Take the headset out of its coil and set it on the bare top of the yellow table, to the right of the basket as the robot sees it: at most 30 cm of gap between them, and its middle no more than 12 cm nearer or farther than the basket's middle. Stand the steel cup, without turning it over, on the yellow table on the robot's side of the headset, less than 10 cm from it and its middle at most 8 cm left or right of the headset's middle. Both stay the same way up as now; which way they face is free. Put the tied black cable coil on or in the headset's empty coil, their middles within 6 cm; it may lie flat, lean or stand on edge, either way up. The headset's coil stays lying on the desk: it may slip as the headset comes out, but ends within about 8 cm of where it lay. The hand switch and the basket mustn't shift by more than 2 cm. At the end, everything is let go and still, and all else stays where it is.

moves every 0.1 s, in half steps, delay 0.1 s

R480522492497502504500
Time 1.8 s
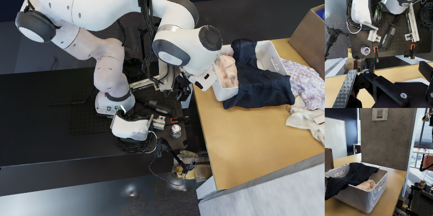C564 R515690362480596518493480598089e415614385

R459542485496506506500
R442560478494508510500
R431570470491510509500
R430572468490510507500
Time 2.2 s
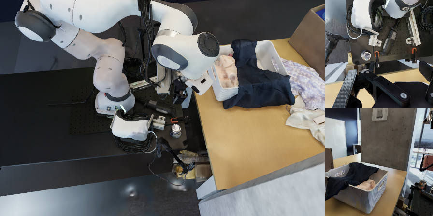C564 R510695360475595518495480598089e415615386

R431570470489512505500
R430570473488512504500
R430570473488512504500
R431570475488512504500
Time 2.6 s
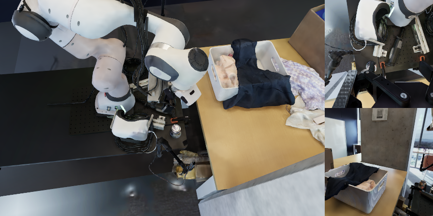C564 R500706356470594516500483599089e412616388

R433572474488512504500
R433572474488512504500
R433572474488510504500
R432572472489510505500
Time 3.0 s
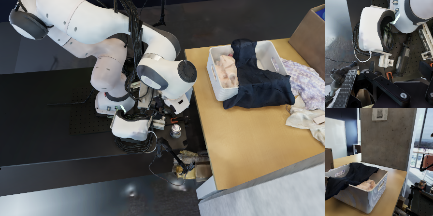C564 R490716352466593514506487599089e409617390

R432572472489512505500
R434572473489512505500
R434572473489512505500
R436572472488510506500
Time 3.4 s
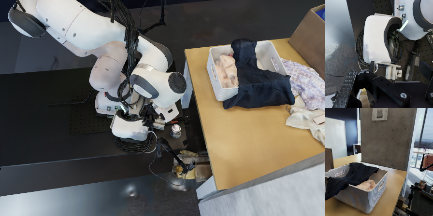C564 R480726349462592513511491599089e408617392

R439568473488510506500
R455552478490508503500
R463546481491508505500
R468540481493508504500
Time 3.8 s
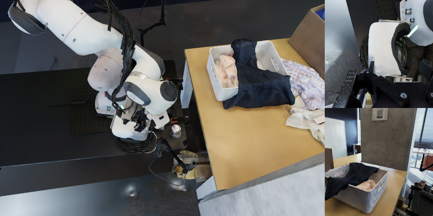C564 R471735346459591511515494599089e408617394

R470538481493506504500e506496495
R473534482493506504500e506496495
R478530484492506502500
R484524486494504501500
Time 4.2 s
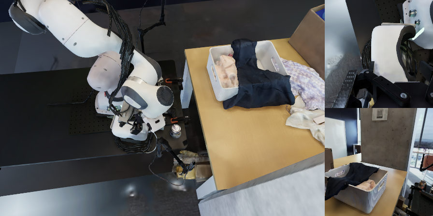C564 R467740344457590511517496598089e410617394

R484522486494504501500
R484520486494504501500
R484520486494504501500
R485520488494504501500
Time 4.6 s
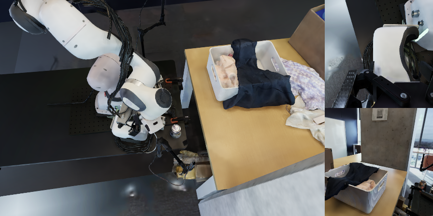C564 R464742343456589510518498598089e411616393

R490516489496504500500
R493512490
R497508490
R497506490
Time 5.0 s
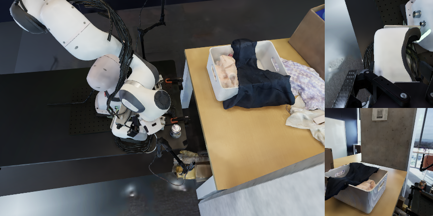C564 R463744343456589511519498598089e412616393

R497506490
R497506490
R498504492
R498504496
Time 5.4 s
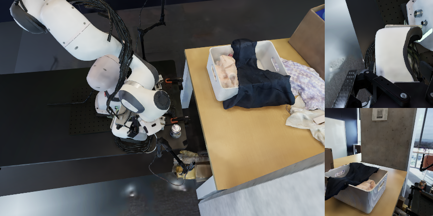C564 R463744342456589510519499598089e412616393

hold
hold
hold
hold
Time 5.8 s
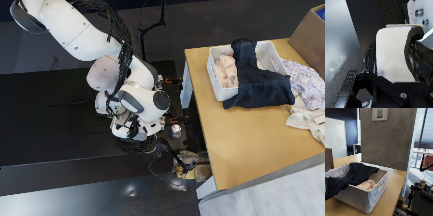C564 R463744342456589509520500598089e412616393

hold
R494514501
R486528503
R476544506
R471554508
R471556508
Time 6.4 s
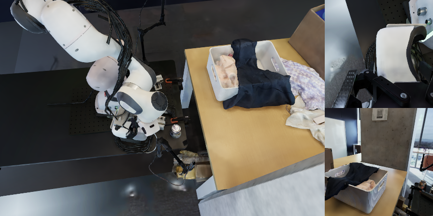C564 R461748342457590509520500598089e413615393

R472554507
R478544505
R481536503
R487526500
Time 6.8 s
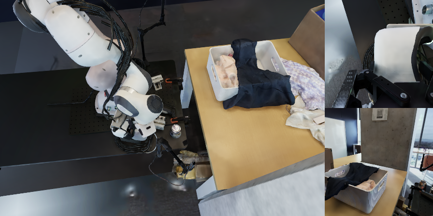C564 R458756343457590509520500598089e417614391

R488518499e511496481
R492510497499502503460e503500485
R497504499498500501460
R503500501498500501460
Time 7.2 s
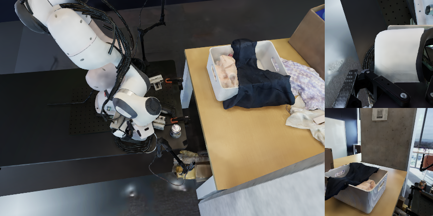C564 R455759343457590509520500598085e419613389

R504500500498500501460
R504500500500500500460
R504500500500500500460
R504500500
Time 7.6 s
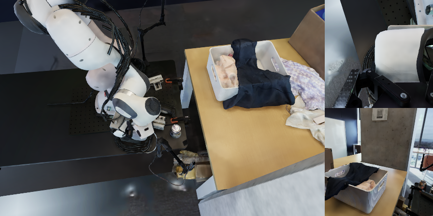C564 R455759343457590509521500598083e419613389

R504500500
R504500500
R504500500
R509482500
R514464497
R524446490
R535430480
R545420466
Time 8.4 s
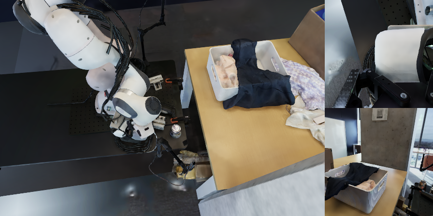C564 R456757343457590509520500598083e417614389

R552416456
R550410457
R546404459
R538396474505496502490
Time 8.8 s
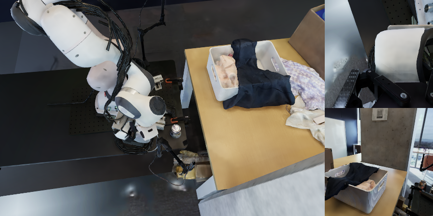C564 R461749337457590508522502598083e414615389

R533390485507496501490
R534390510506496499490
R539390527508496498490
R538408539507496496490
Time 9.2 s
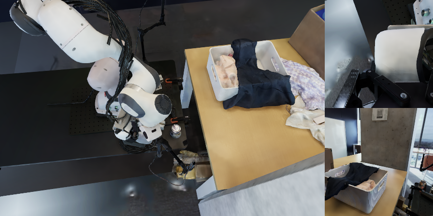C564 R464738334455589507522503597083e412616390

R537424542507496496490
R532440540505496497490
R527450536505498497490
R524454533
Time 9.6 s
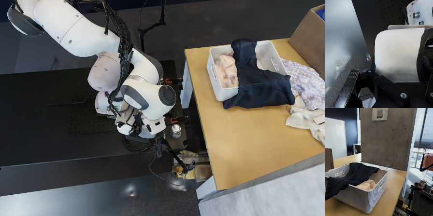C564 R468731338456589507521502598083e408618392

R522456529
R522456529
R522456529
R521458528e478512489
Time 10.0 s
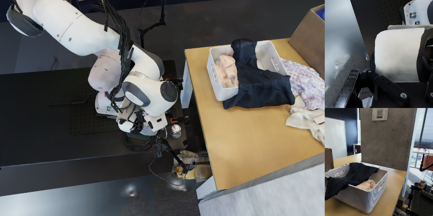C564 R469730340456590507520502598083e406618393

R519460524e481510489
R517462520
R514464518
R512466514
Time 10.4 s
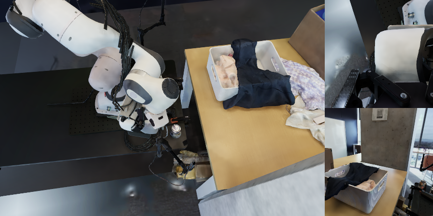C564 R470729342456590507520502598083e405619392

R512466514
R511470512
R506478508
R502488504
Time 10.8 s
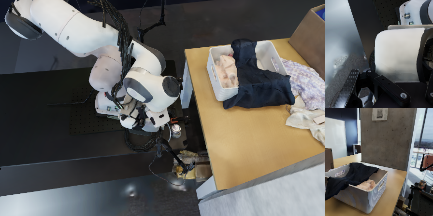C564 R472725343457590509521500598083e404620392

hold
R496504502
R497506499
R497506499
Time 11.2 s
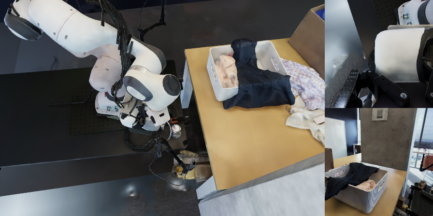C564 R472724344457590509521500598083e403620392

R497506499
R497506499
R497506499
R500504500
R500504500
hold
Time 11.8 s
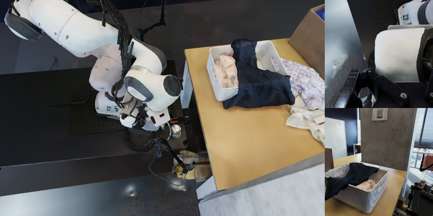C564 R472724344456589509520500598083e404620392

hold
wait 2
R529502508500488500490
R558502517500476500490
R574502523500470500490
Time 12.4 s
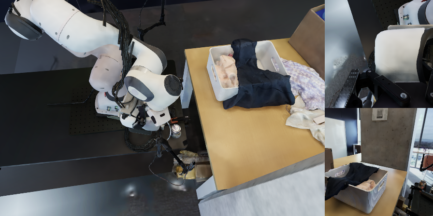C564 R473724344456590508519500598083e405619391

R589502529501462502490
R594498526501460502490
R591494521503462501490
R596494516504462503490
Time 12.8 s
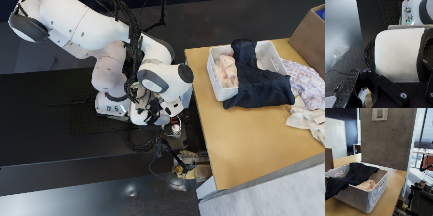C564 R484725349456590500503502600083e410617387

R599494514504460503490
R594494513504462503490
R598496511504462503490
R601498509502460504490
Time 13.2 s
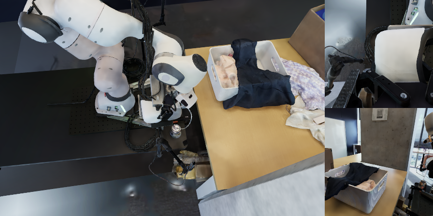C564 R497725353457590492485502599083e420613383

R595498506502464504490
R600500503502462504490
R603502499503460505490
R597502497504464503490
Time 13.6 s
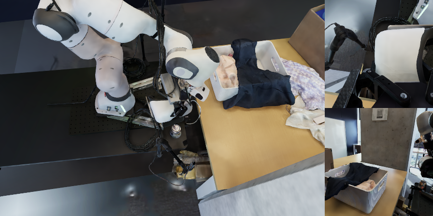C564 R511726355459590483465502594083e433610383

R600504494502462504490
R603506490502460504490
R597504489502462504490
R601504482502462504490
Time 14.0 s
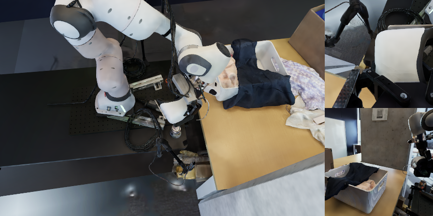C564 R522727356462590478451501587083e443609383

R604506476499460503490
R599506474499462503490
R602506471497460504490
R604506467496458502490
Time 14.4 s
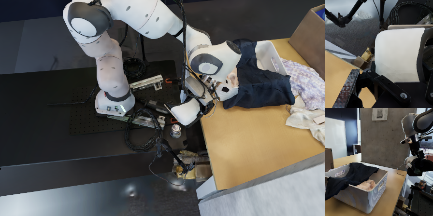C564 R535729355466590474438499578083e454610385

R601504464496460502490
R604504463495458503490
R606504462495456503490
R602502462494458501490
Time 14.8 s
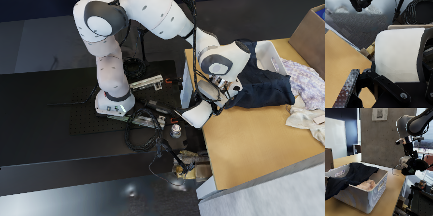C564 R549731353471591469425499566083e464611387

R604504463494458501490
R606504462494458501490
R600502463494460501490
R604502463494458501490
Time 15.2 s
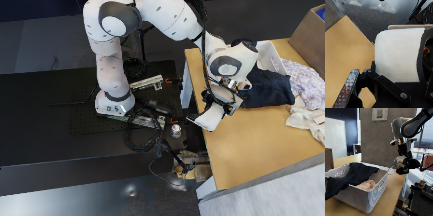C564 R562734351478591464414499552083e473614389

R606502462494456501490
R602500462494458501490
R604500458492458502490
R608502456492458502490
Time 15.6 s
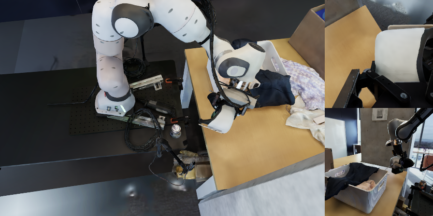C564 R575736350485591461406500535083e481617390

R603500456494460501490
R606502457494460501490
R608502456494460501490
R609502458494460501490
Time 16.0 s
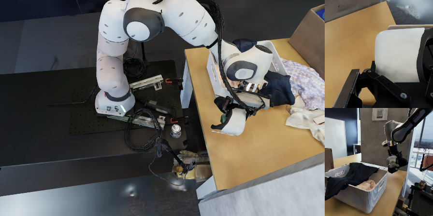C564 R588738347492591459402500518083e489622390

R611508459494460501490
R614512460494458501490
R609512463494460501490
R607522463496472500490
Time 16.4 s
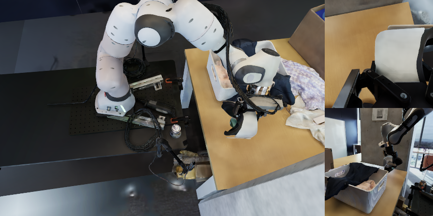C564 R602740345499591457400500501083e497628389

R603530465496482500490
R604534467496488500490
R583528473497492499490
R569534476497494499490
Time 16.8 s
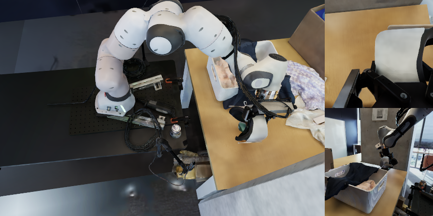C564 R614746343503590457400500493083e505636388

R552534478
R544532480
R535524480
R528518481
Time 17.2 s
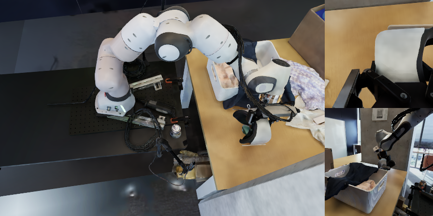C564 R620753342503590456400500493083e511643388

R524514481
R520510483
R519508484
R517508485
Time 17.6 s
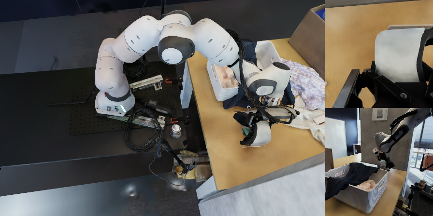C564 R621757342502590456400499493083e513646387

R517508485
R515508486
R515504486
R515500486
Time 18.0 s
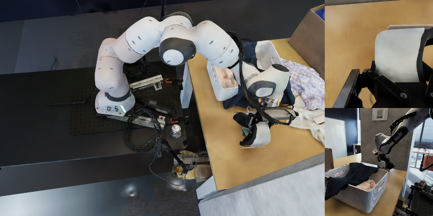C564 R622759341503590456400499492083e514648387

R513500486
R513500486
R513500486
R513500486
R512500487
R508500489
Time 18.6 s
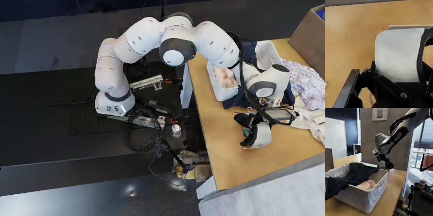C564 R623759341503590456400500492083e514648387

R505500493
R500500496
hold
hold
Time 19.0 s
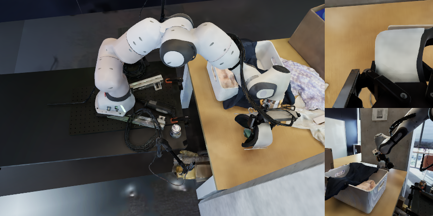C564 R624759340504590456400500491083e515649386

hold
hold
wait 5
R496500502499500503514
R496500502499500503506
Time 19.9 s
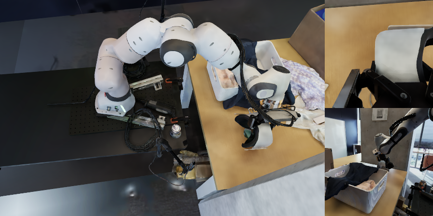C564 R624759340504590456400500491083e515649386

R496500502501500502506
hold
R497500504
R497500504
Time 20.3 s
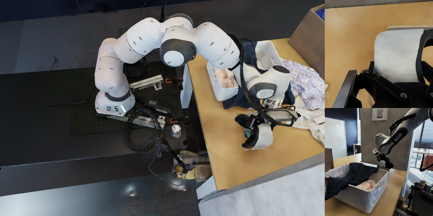C564 R624759339504589455400500490089e515649387

R497500504
R497500504
R497500504
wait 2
R499480512
R498460519
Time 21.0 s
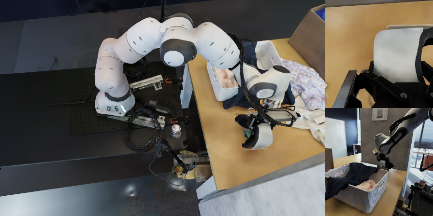C564 R624759340504590456400500491089e515649387

R498434530
R495418538
R478398549500502500489
R459386557500504500489
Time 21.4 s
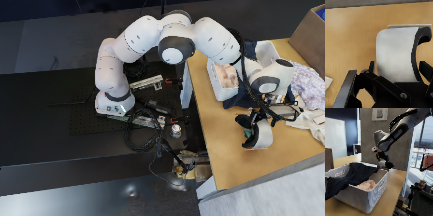C564 R624751344504590456400500491088e512645388

R427414546504514498491
R400448533507524496500
R390480518511530495500
R381502504511534495500
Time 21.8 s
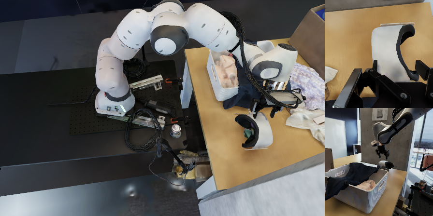C564 R618738350502591458400500496078e506636390

R379510501511534495500
R379514501510534493500
R408510500509526491500
R409508502508526489500
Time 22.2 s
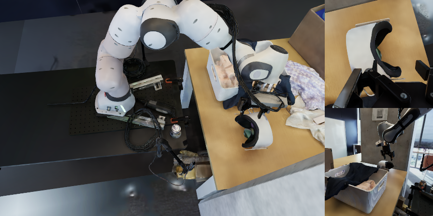C564 R603740351495592462401499510079e498629390

R407508502510528488500
R397510501510532488500
R419508499507526487500
R415508501507526487500
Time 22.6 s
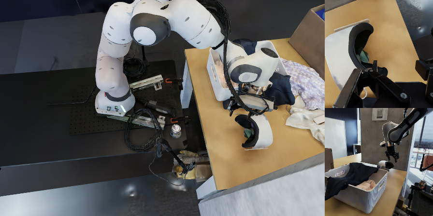C564 R591741351492594467403499522079e491624389

R411508502509528487500
R401510503510532488500
R420506501508526489500
R417506500507526487500
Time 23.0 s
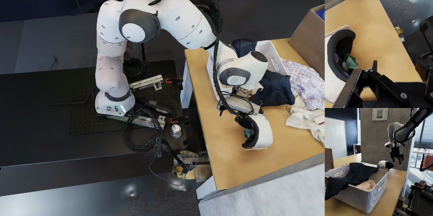C564 R579743351489595472406499534079e485619388

R413506502509528487500
R403510503509532487500
R422506501507526487500
R420506501507528487500
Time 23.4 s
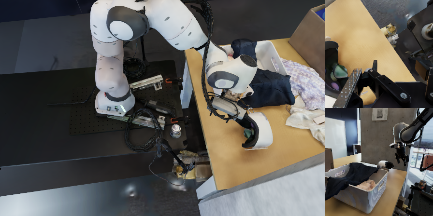C564 R567744351488596477411499545079e477616386

R416506502507530487500
R405510503509532487500
R423508503507526487500
R420512502507526487500
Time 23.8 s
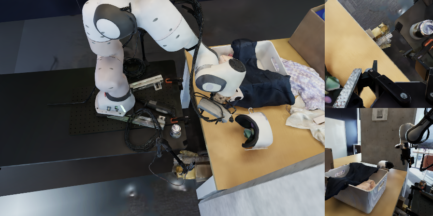C564 R555746351487597482417499555079e470613385

R419516503509530487500
R410522503510534488500
R429518502507528487500
R430524500503520489500
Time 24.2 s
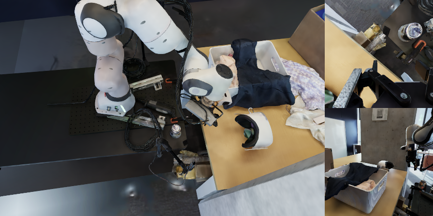C564 R542749351486598489425497566079e462611384

R428530501502512490500
R424538501500510491500
R436532497498508492500
R445530494495504491500
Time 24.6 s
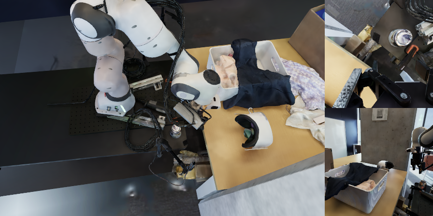C564 R533754351486599492428496569079e458610383

R455526491495504491500
R461524493495502491500
R467522492495504491500
R471518492494502492500
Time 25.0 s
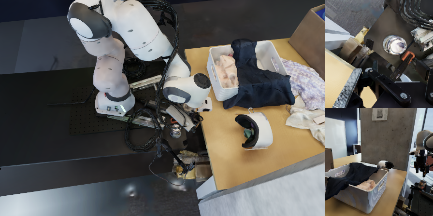C564 R526758351487599492428496569079e457610383

R478514493494502492500
R481510494495502494500
R484510495496502493500
R485510492496504493500
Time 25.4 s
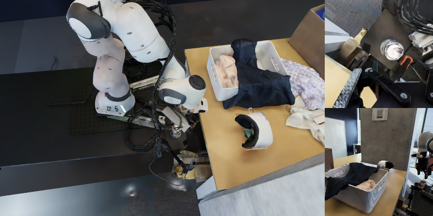C564 R523761351487599492428496569079e456610382

R485510492495502491500
R489508492495502494500
R494504492495502494500
R497502495495502494500
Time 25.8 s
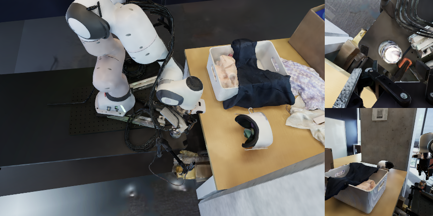C564 R521762351487599492428496569079e456610382

R501500493496502493500
R502500495496502493500
R502500495496502493500
R498500496495502496500
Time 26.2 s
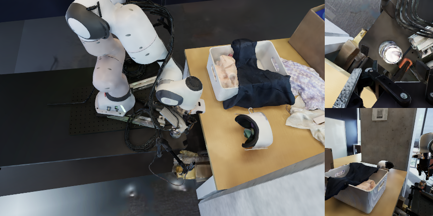C564 R521763350488599492428497570079e456610382

hold
hold
hold
hold
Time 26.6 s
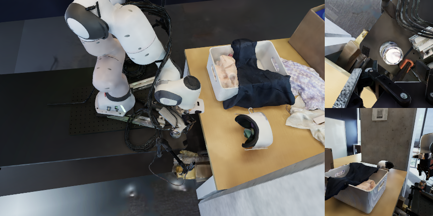C564 R521763350489599490429500570079e456610382

hold
hold
hold
hold
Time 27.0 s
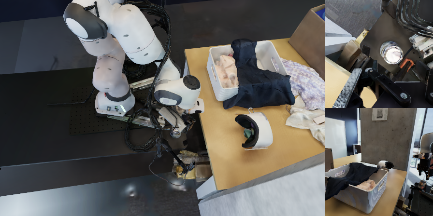C564 R521762350490599490429500570079e456610382

hold
R498524496
R495546496
R494568492
R492586488
R494582488
R496572488
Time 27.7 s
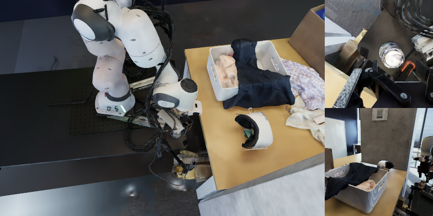C564 R519770350491599490429500570079e463612381

R501554488
R507538487
R512524487500500500460
R512514489500500500460
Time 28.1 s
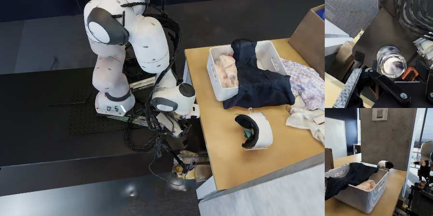C564 R518776350490599490429500570078e471614380

R512510489500500500460
R512510492500500500460
R512510494500500500460
R511510495500500500460
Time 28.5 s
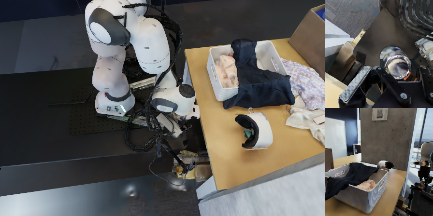C564 R518776349491599490429500570055e472614379

R509510495501500502460
R507510496501500502460
R504510498
R499510498
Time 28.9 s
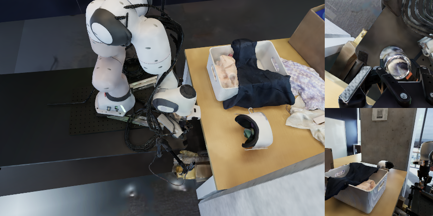C564 R520776348491599490429501571055e472614379

R496510500
R494510501
R498478501
R501446502
R513400504
R525356510
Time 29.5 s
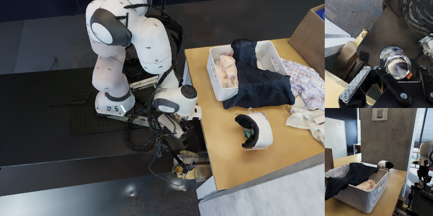C564 R520775348490599490429500571055e470614380

R521372514
R508404516
R494446519
R484476517
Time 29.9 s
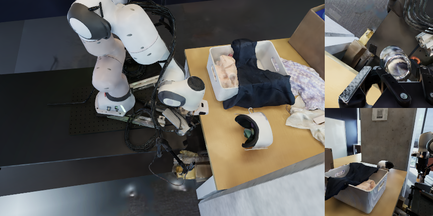C564 R525760347491599489430501571055e457610382

R482490518
R481492516
R485490514
R492488511
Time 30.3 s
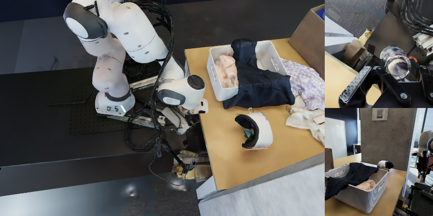C564 R524759348490599490429500571055e455610382

R496490505
R498494501
hold
hold
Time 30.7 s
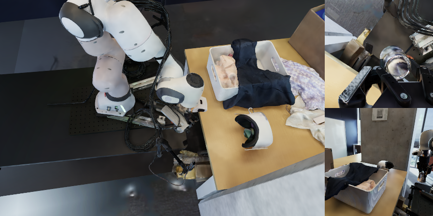C564 R523758350490599491429500570055e452609382

hold
R502504499
R504504498
R504504498
R503504496
R503504496
R503504496
R503502496
R503502496
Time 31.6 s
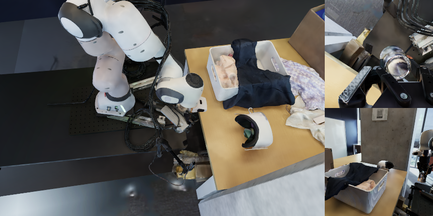C564 R523758350490599491429499570055e451609382

R504500498
R505500497
R505500497
R505500497
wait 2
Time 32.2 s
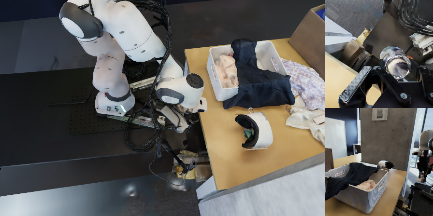C564 R523758349490599491429499570055e452609382

hold
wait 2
R529500496499504498490
R560500490499508498490
R586500483498510501490
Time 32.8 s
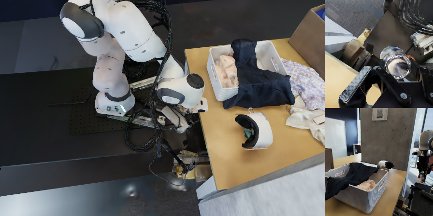C564 R525758349490599491430500571055e453610382

R571504484498508501490
R574508482498508505490
R574510482498508505490
R587508481498510505490
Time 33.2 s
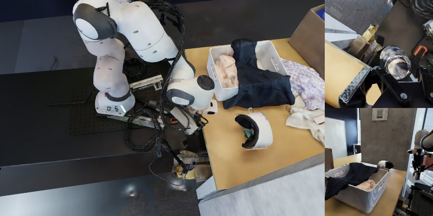C564 R536757347492599491433501574055e462611382

R567506486499508507490
R570506487501508506490
R574508487501510506490
R584508484501510506490
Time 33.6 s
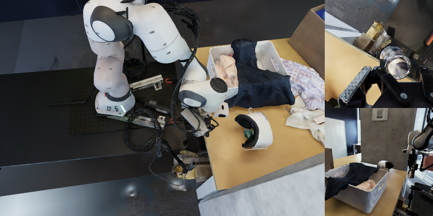C564 R548758345492599491437502577055e472614382

R565506487501508506490
R569512490501508506490
R574516491501508506490
R586516492501508506490
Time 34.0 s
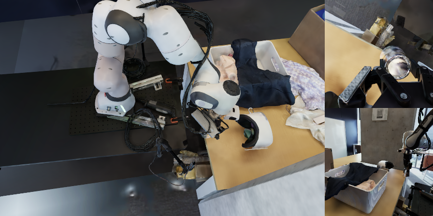C564 R559759343491599492440502580055e481618382

R567514495501506506490
R569522499499504507490
R570528500499504507490
R580532502500504504490
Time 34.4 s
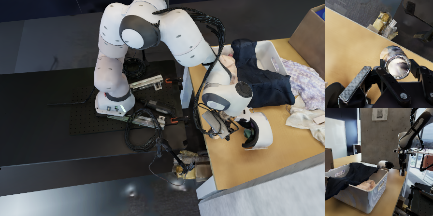C564 R570761343491599492440501580055e489623383

R564526501500506504490
R552536501500506504490
R538542499501506506490
R530542498501506506490
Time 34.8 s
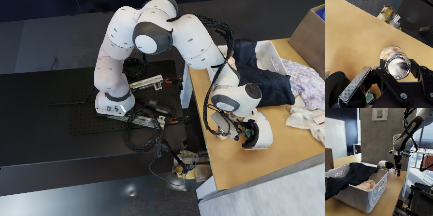C564 R580766344491599491440501580055e497629383

R523538497500506504490
R514532497500506504490
R509528495502506504490
R504522495501506502490
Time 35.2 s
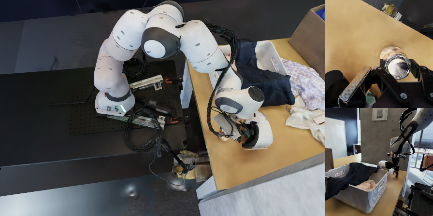C564 R583772344489599491440501580055e503633383

R502520495501506502490
R502518495
R503518496
R504518495
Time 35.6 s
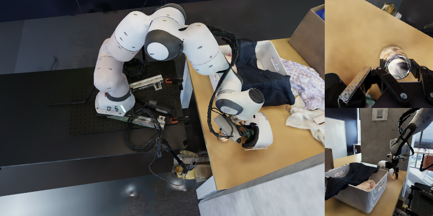C564 R583775344488599491440500580055e505636382

R504514495
R504508494502506499490
R500508496502506499490
R500508496
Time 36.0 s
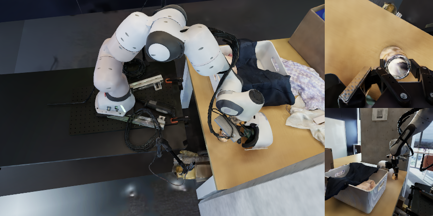C564 R584776344488599491440500580055e505637382

R498508496
R498508496
R498508496
R496506497
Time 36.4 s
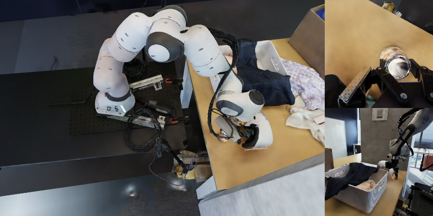C564 R584776344489599492441500581055e505637382

R496506497
R497506499
R497506499
R496506500
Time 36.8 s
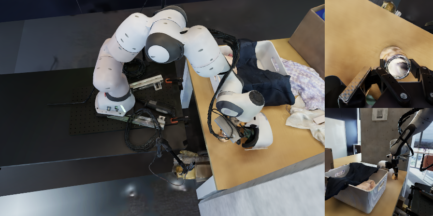C564 R584776344489599493442500582055e505637381

R496506500
R496506500
R496506500498498501524
R496506500498498501524
R496506500498498501524
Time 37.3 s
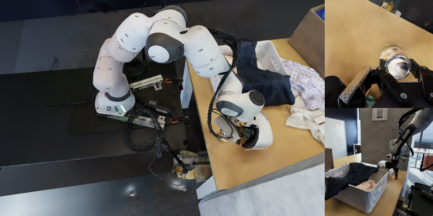C564 R584777344489599493443500582058e506637381

R497504499498500501518
R501492497499500498509
R505484497
R505480497
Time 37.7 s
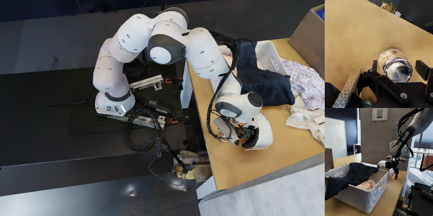C564 R584779344488599492443499582079e507638381

R501482497
R497484499
R496490500
R491494500
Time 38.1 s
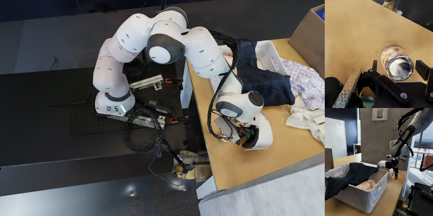C564 R585778343490599492443500582079e506638381

R489500501
R491476505
R495452507
R494406510
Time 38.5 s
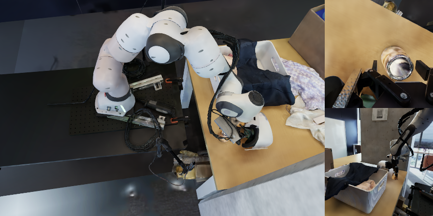C564 R585776343489599492442500582079e504635381

R490370512
R464362532499500503500
R439368551
R419412570
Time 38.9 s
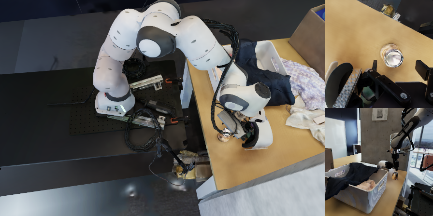C564 R584760344489599492442500582079e498629382

R408454580497500504500
R406484579
R428500557
R435504553
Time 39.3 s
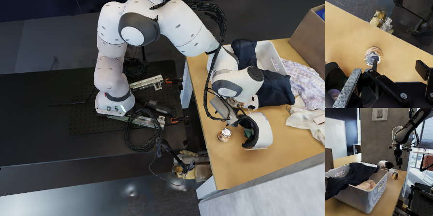C564 R573751355486599491442500581079e486620385

R440502553497500499500
R434502560
R449500550
R449498555499500498500
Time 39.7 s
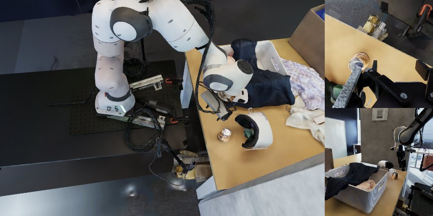C564 R563752362484598490442499581079e479617387

R446498557
R439500565
R453500553
R450498557
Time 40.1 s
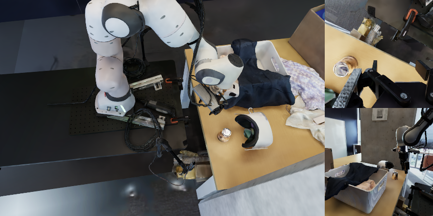C564 R554752370482598489442498581079e473614388

R447498559498500496500
R439498565
R455498552
R452498556
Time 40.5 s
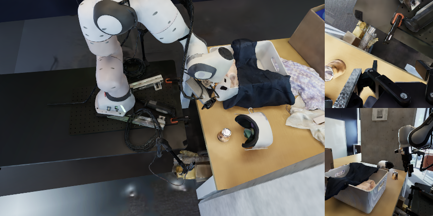C564 R545753378481598488442499581079e466612389

R449498558500502496500
R441498564
R456498554
R454498555500500496500
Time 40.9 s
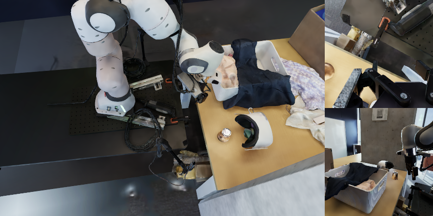C564 R537753385481597487442499582079e460610390

R451498559
R441498566499500498500
R456498554
R453496558
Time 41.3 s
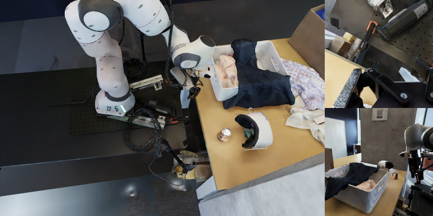C564 R528754393480597486442500581079e454609390

R449496562
R439496569502502499500
R450496561
R446496566
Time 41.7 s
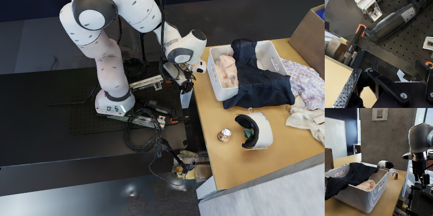C564 R520754400480597484441502581079e449609390

R443494569504504500500
R433496577505504502500
R448494565505504502500
R442494568504504503500
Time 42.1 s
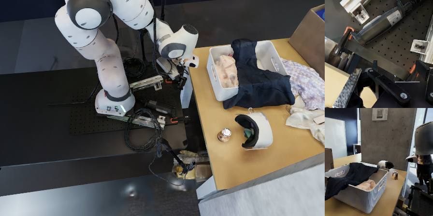C564 R511755408480597483440502580079e443609390

R439492569504504503500
R430494578504504503500
R444494567504504503500
R442494568504504503500
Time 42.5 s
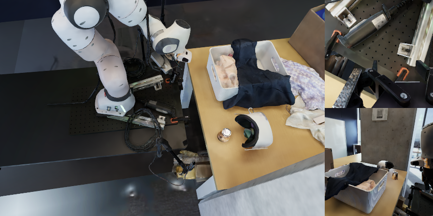C564 R504755415480596482441502580079e439609390

R439494569505504504500
R430494578505504504500
R444494567505504504500
R440496567505504504500
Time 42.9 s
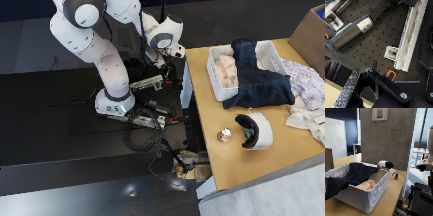C564 R495755423479596482441502581079e436609389

R434500569505504504500
R425504577503504505500
R439504565503504505500
R436510564505504504500
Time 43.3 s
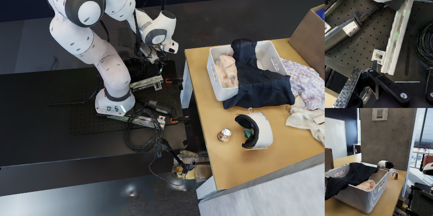C564 R487756430478596481441503581079e435609389

R433518566505504504500
R427526569505504504500
R440526562505502502500
R446530557506502504500
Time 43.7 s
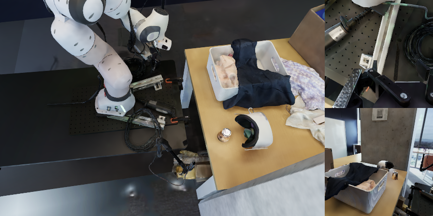C564 R478758436478596480441503581079e434609389

R452530551506504504500
R457530549505504504500
R461528547505504504500
R465524542505504504500
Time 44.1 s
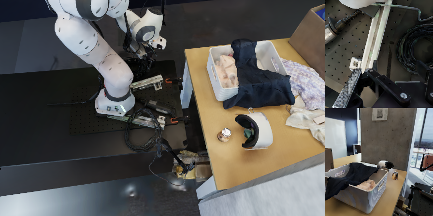C564 R472761440478596480440503580079e437609392

R470520542506504504500
R473518540506506504500
R475516540506506504500
R474516538505504504500
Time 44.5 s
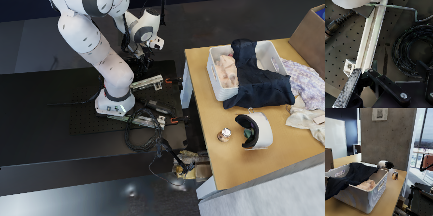C564 R469764442478596481441503580079e439609394

R474516538505504504500
R478512536505504504500
R481508534506504504500
R486506534506504504500
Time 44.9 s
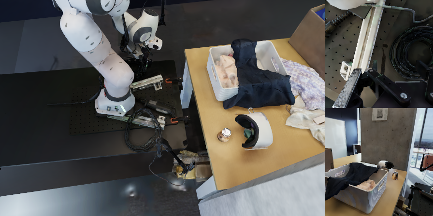C564 R467765442478595480441503580079e440609396

R488504533506504504500
R489504530506504504500
R489504530505504504500
R491504527
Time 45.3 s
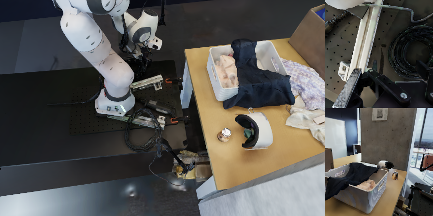C564 R467766444478596481441502581079e440609396

R495502521
R497502513
R500502504
hold
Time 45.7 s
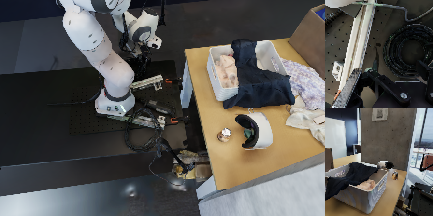C564 R465766447476595483442500582079e442609398

hold
R503498496
R504496498
R504496498
R503496496
R503496496
R501496497
R501498497
hold
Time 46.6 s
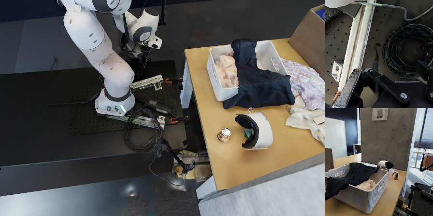C564 R466766447475595483443500582079e443609399

R492522493
R483546489
R477568485
R470586481
R469586482
R470582486
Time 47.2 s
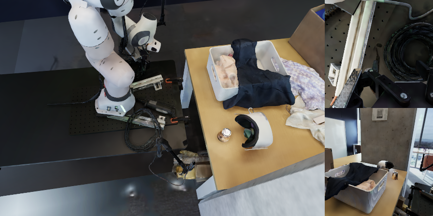C564 R465773445478596484442500581079e448610404

R473568491
R477558494
R481540498499500503460
R486526503499500503460
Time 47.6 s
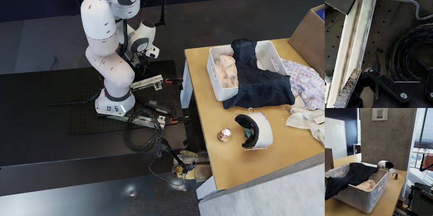C564 R462781443477596483442500582078e457613413

R489516505500500500460
R493510508500500500460
R492510506500500500460
R491510500498500501460
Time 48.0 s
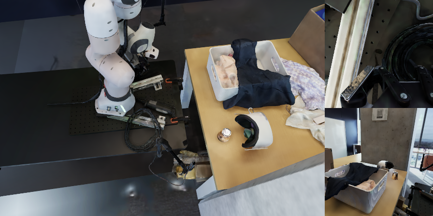C564 R461783444477596483442500581044e459614416

R494510496498502501461
R494510496498502501461
R494510496498502501461
R494510496
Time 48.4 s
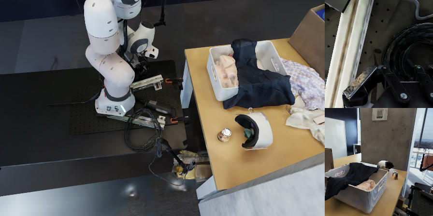C564 R461783444477596483441500581040e458614415

R494510496
R494510496
R494510496
R495486494
R498460492
R507426487
R521392485
R546368481
R564356476
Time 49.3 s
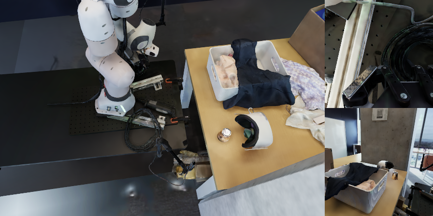C564 R461776443474595482442500582040e452611408

R554388475504500495490
R538426474502498495490
R521462476
R508484476
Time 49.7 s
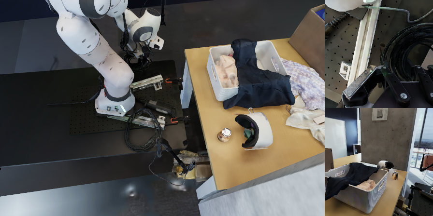C564 R468762443475596485444499583040e437609392

R505492479
R505492484
R507492487
R506492495
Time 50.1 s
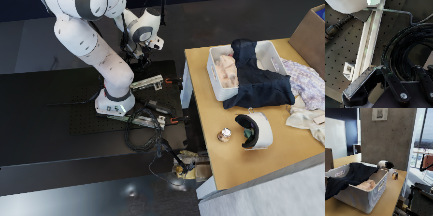C564 R468761441475595483443500582040e435609390

R505494497
R502496499
hold
hold
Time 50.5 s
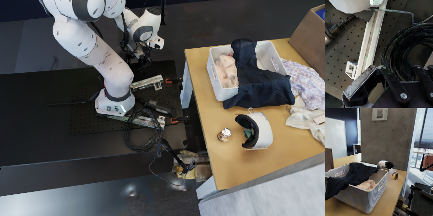C564 R469760440476596483442500582040e433610389

hold
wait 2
R520498483500512500490
R544494464500524500490
R553492455500530500490
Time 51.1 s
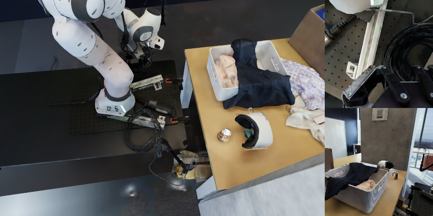C564 R470760439476596483444500583040e433610389

R563488448500536500490
R566484444502538499490
R560486449502534499490
R560484442502536499490
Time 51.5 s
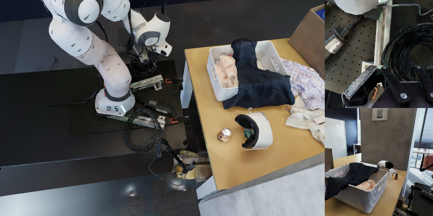C564 R479759432473596487458500591040e432610389

R560484438500538500490
R552486444500534500490
R551486438500538500490
R550486434500540500490
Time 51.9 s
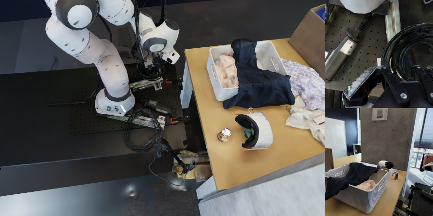C564 R488757423472596492474500597040e431610388

R543488444500536500490
R542486436500538500490
R541486430498542501490
R534486440498536501490
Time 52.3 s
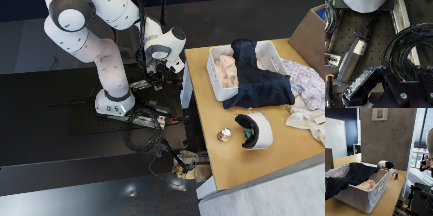C564 R493756413471596498491500600040e430610388

R533486434498540501490
R531484428498542501490
R525486435498538501490
R522486428498540501490
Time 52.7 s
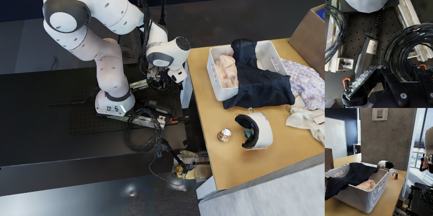C564 R497755402471596503508500600040e429610389

R516486422498544501490
R514486430498538501490
R507486425498542501490
R501486419498544501490
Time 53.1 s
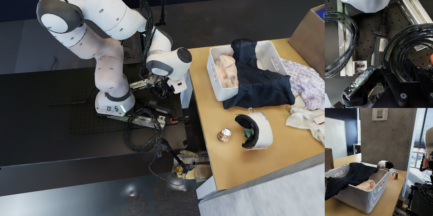C564 R498754391472596508526499597040e428611389

R499488433498538501490
R491488429501538502490
R482488424501538502490
R478488426501536502490e488504515
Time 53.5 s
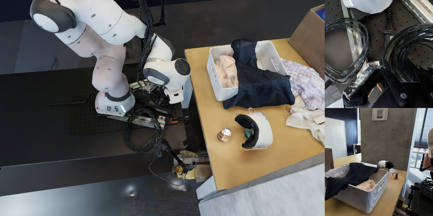C564 R497753381473596513542499591040e426611391

R466488425504534503490e485504519
R457490425504530503490
R448490423506526504490
R463492445505520502490
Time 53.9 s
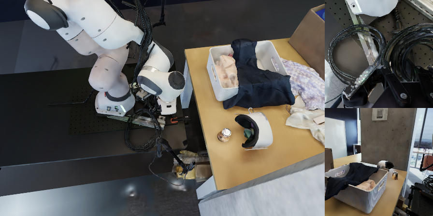C564 R491752370474595518556499583040e424612393

R456494448507518501490
R451494448507518501490
R438494440507522501490
R453494452505518502490
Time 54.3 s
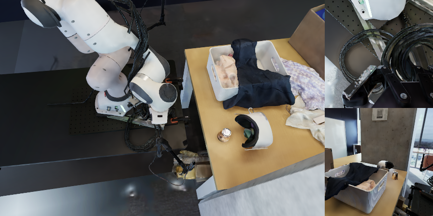C564 R484751362475594524563498577040e422612395

R450496451505518502490
R447498449505518502490
R437500438507520501490
R453500448505516502490
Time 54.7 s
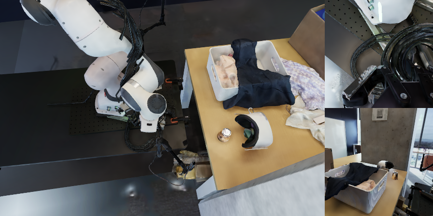C564 R474751354477593528571496570040e421613397

R454512445513516498490
R454526440518518495490
R458532443520516494490
R459552438525518492490
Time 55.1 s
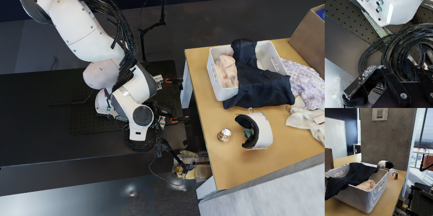C564 R468752349482592535575490565040e423612396

R466568439528518488490
R475570447526516489490
R478574453518512495490
R483574457510508502490
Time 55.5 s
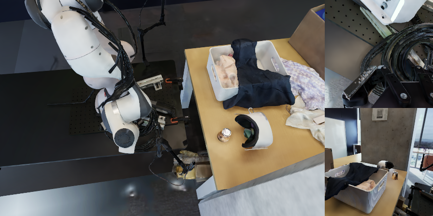C564 R463759344494587549579474556040e434610383

R489570465505504504490
R494554470501502506490
R494548474500502504490
R497540477
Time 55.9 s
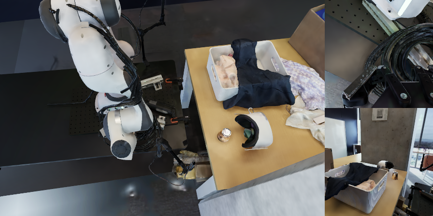C564 R462766342494586551579472555040e445611374

R499538480
R499536480497504504490
R500534482496504505490
R500534482496504505490
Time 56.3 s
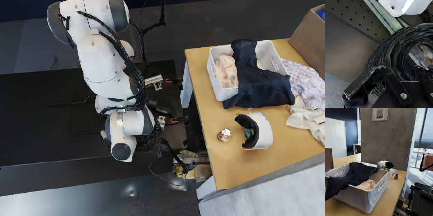C564 R461769342495585552579472555040e451612370

R500534482496504505490
R500530482
R500524482496502505490
R500522482496502505490
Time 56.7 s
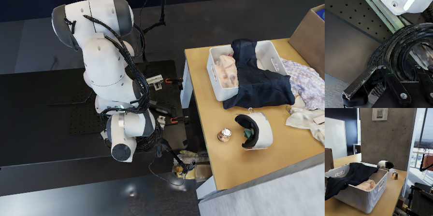C564 R461771342495585552579471554040e454612368

R500522482496502505490
R500520482496504505490
R500520482496504505490
R500520482495504507490
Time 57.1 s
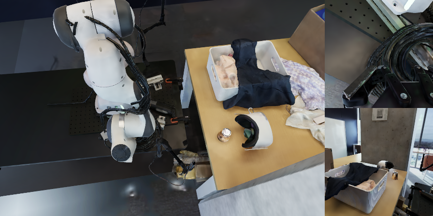C564 R461772342495585553579471554039e455613367

R500516482495502507490
R500516482495502507490
R500514482494504505490
R500514482494504505490
R500514482494504505490
R500514482494504505490
R500514482494504505490
R500514482494504505490
R500514482494504505490
R500514482494504505490
R500514482494504505530
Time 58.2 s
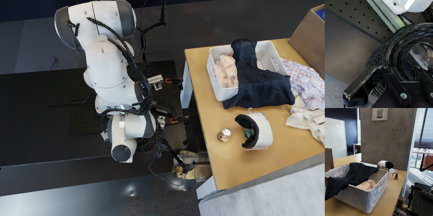C564 R461772342495585553579471554039e456613367

R500514482494504505530
R500514482494504505530
R498512487496502506522
R497508495500502504513
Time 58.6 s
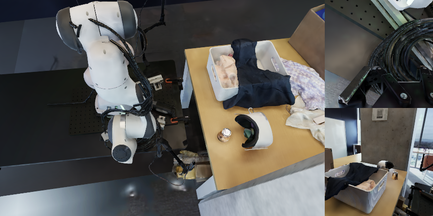C564 R462774340495586551579473555060e457613366

R498502501
hold
R501496502
R501496502
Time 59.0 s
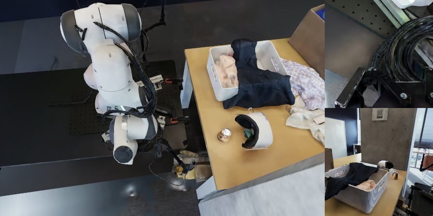C564 R461775340493586551580474555069e460614365

R501496502
R501496502
R501496502
R501496502
R503476492
R503458480
R504430464
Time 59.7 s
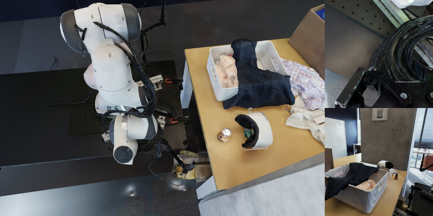C564 R461774339493586551580474554069e459614365

R505408453
R508386440499498498521
R506370432499500498521
R501400450499500498519
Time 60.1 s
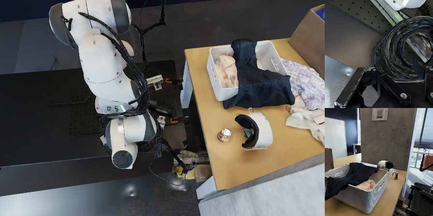C564 R463763332493586551580474554075e451612370

R494434471500500500509
R487470493
R482490505
R482498505500494504500
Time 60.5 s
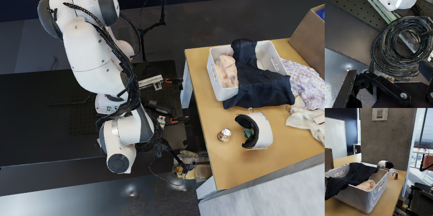C564 R465753327497586551581473552089e443610375

R482498505500494504500
R487498505
R493498504
R497498504
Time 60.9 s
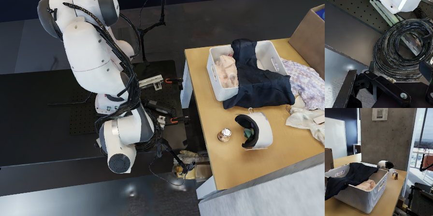C564 R463753327493586551580474554089e443610375

hold
hold
hold
hold
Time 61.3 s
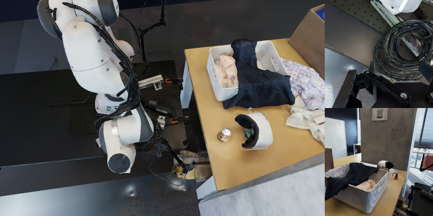C564 R463753327493586551580474554089e443610375

hold
hold
hold
hold
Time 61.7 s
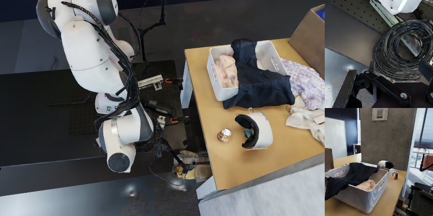C564 R463752327494586551580474554089e442610375

hold
hold
hold
hold
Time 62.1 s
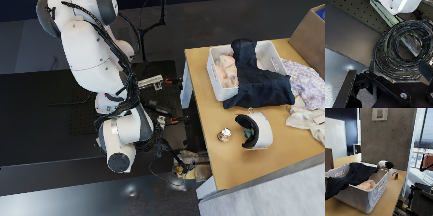C564 R463752327494586551580474554089e442610375

hold
hold
hold
hold
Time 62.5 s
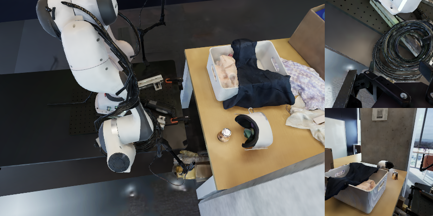C564 R463752327494586551580474554089e442610375

hold
hold
hold
hold
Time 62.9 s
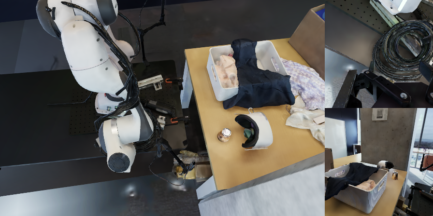C564 R463752327494586551580474554089e442610375

done
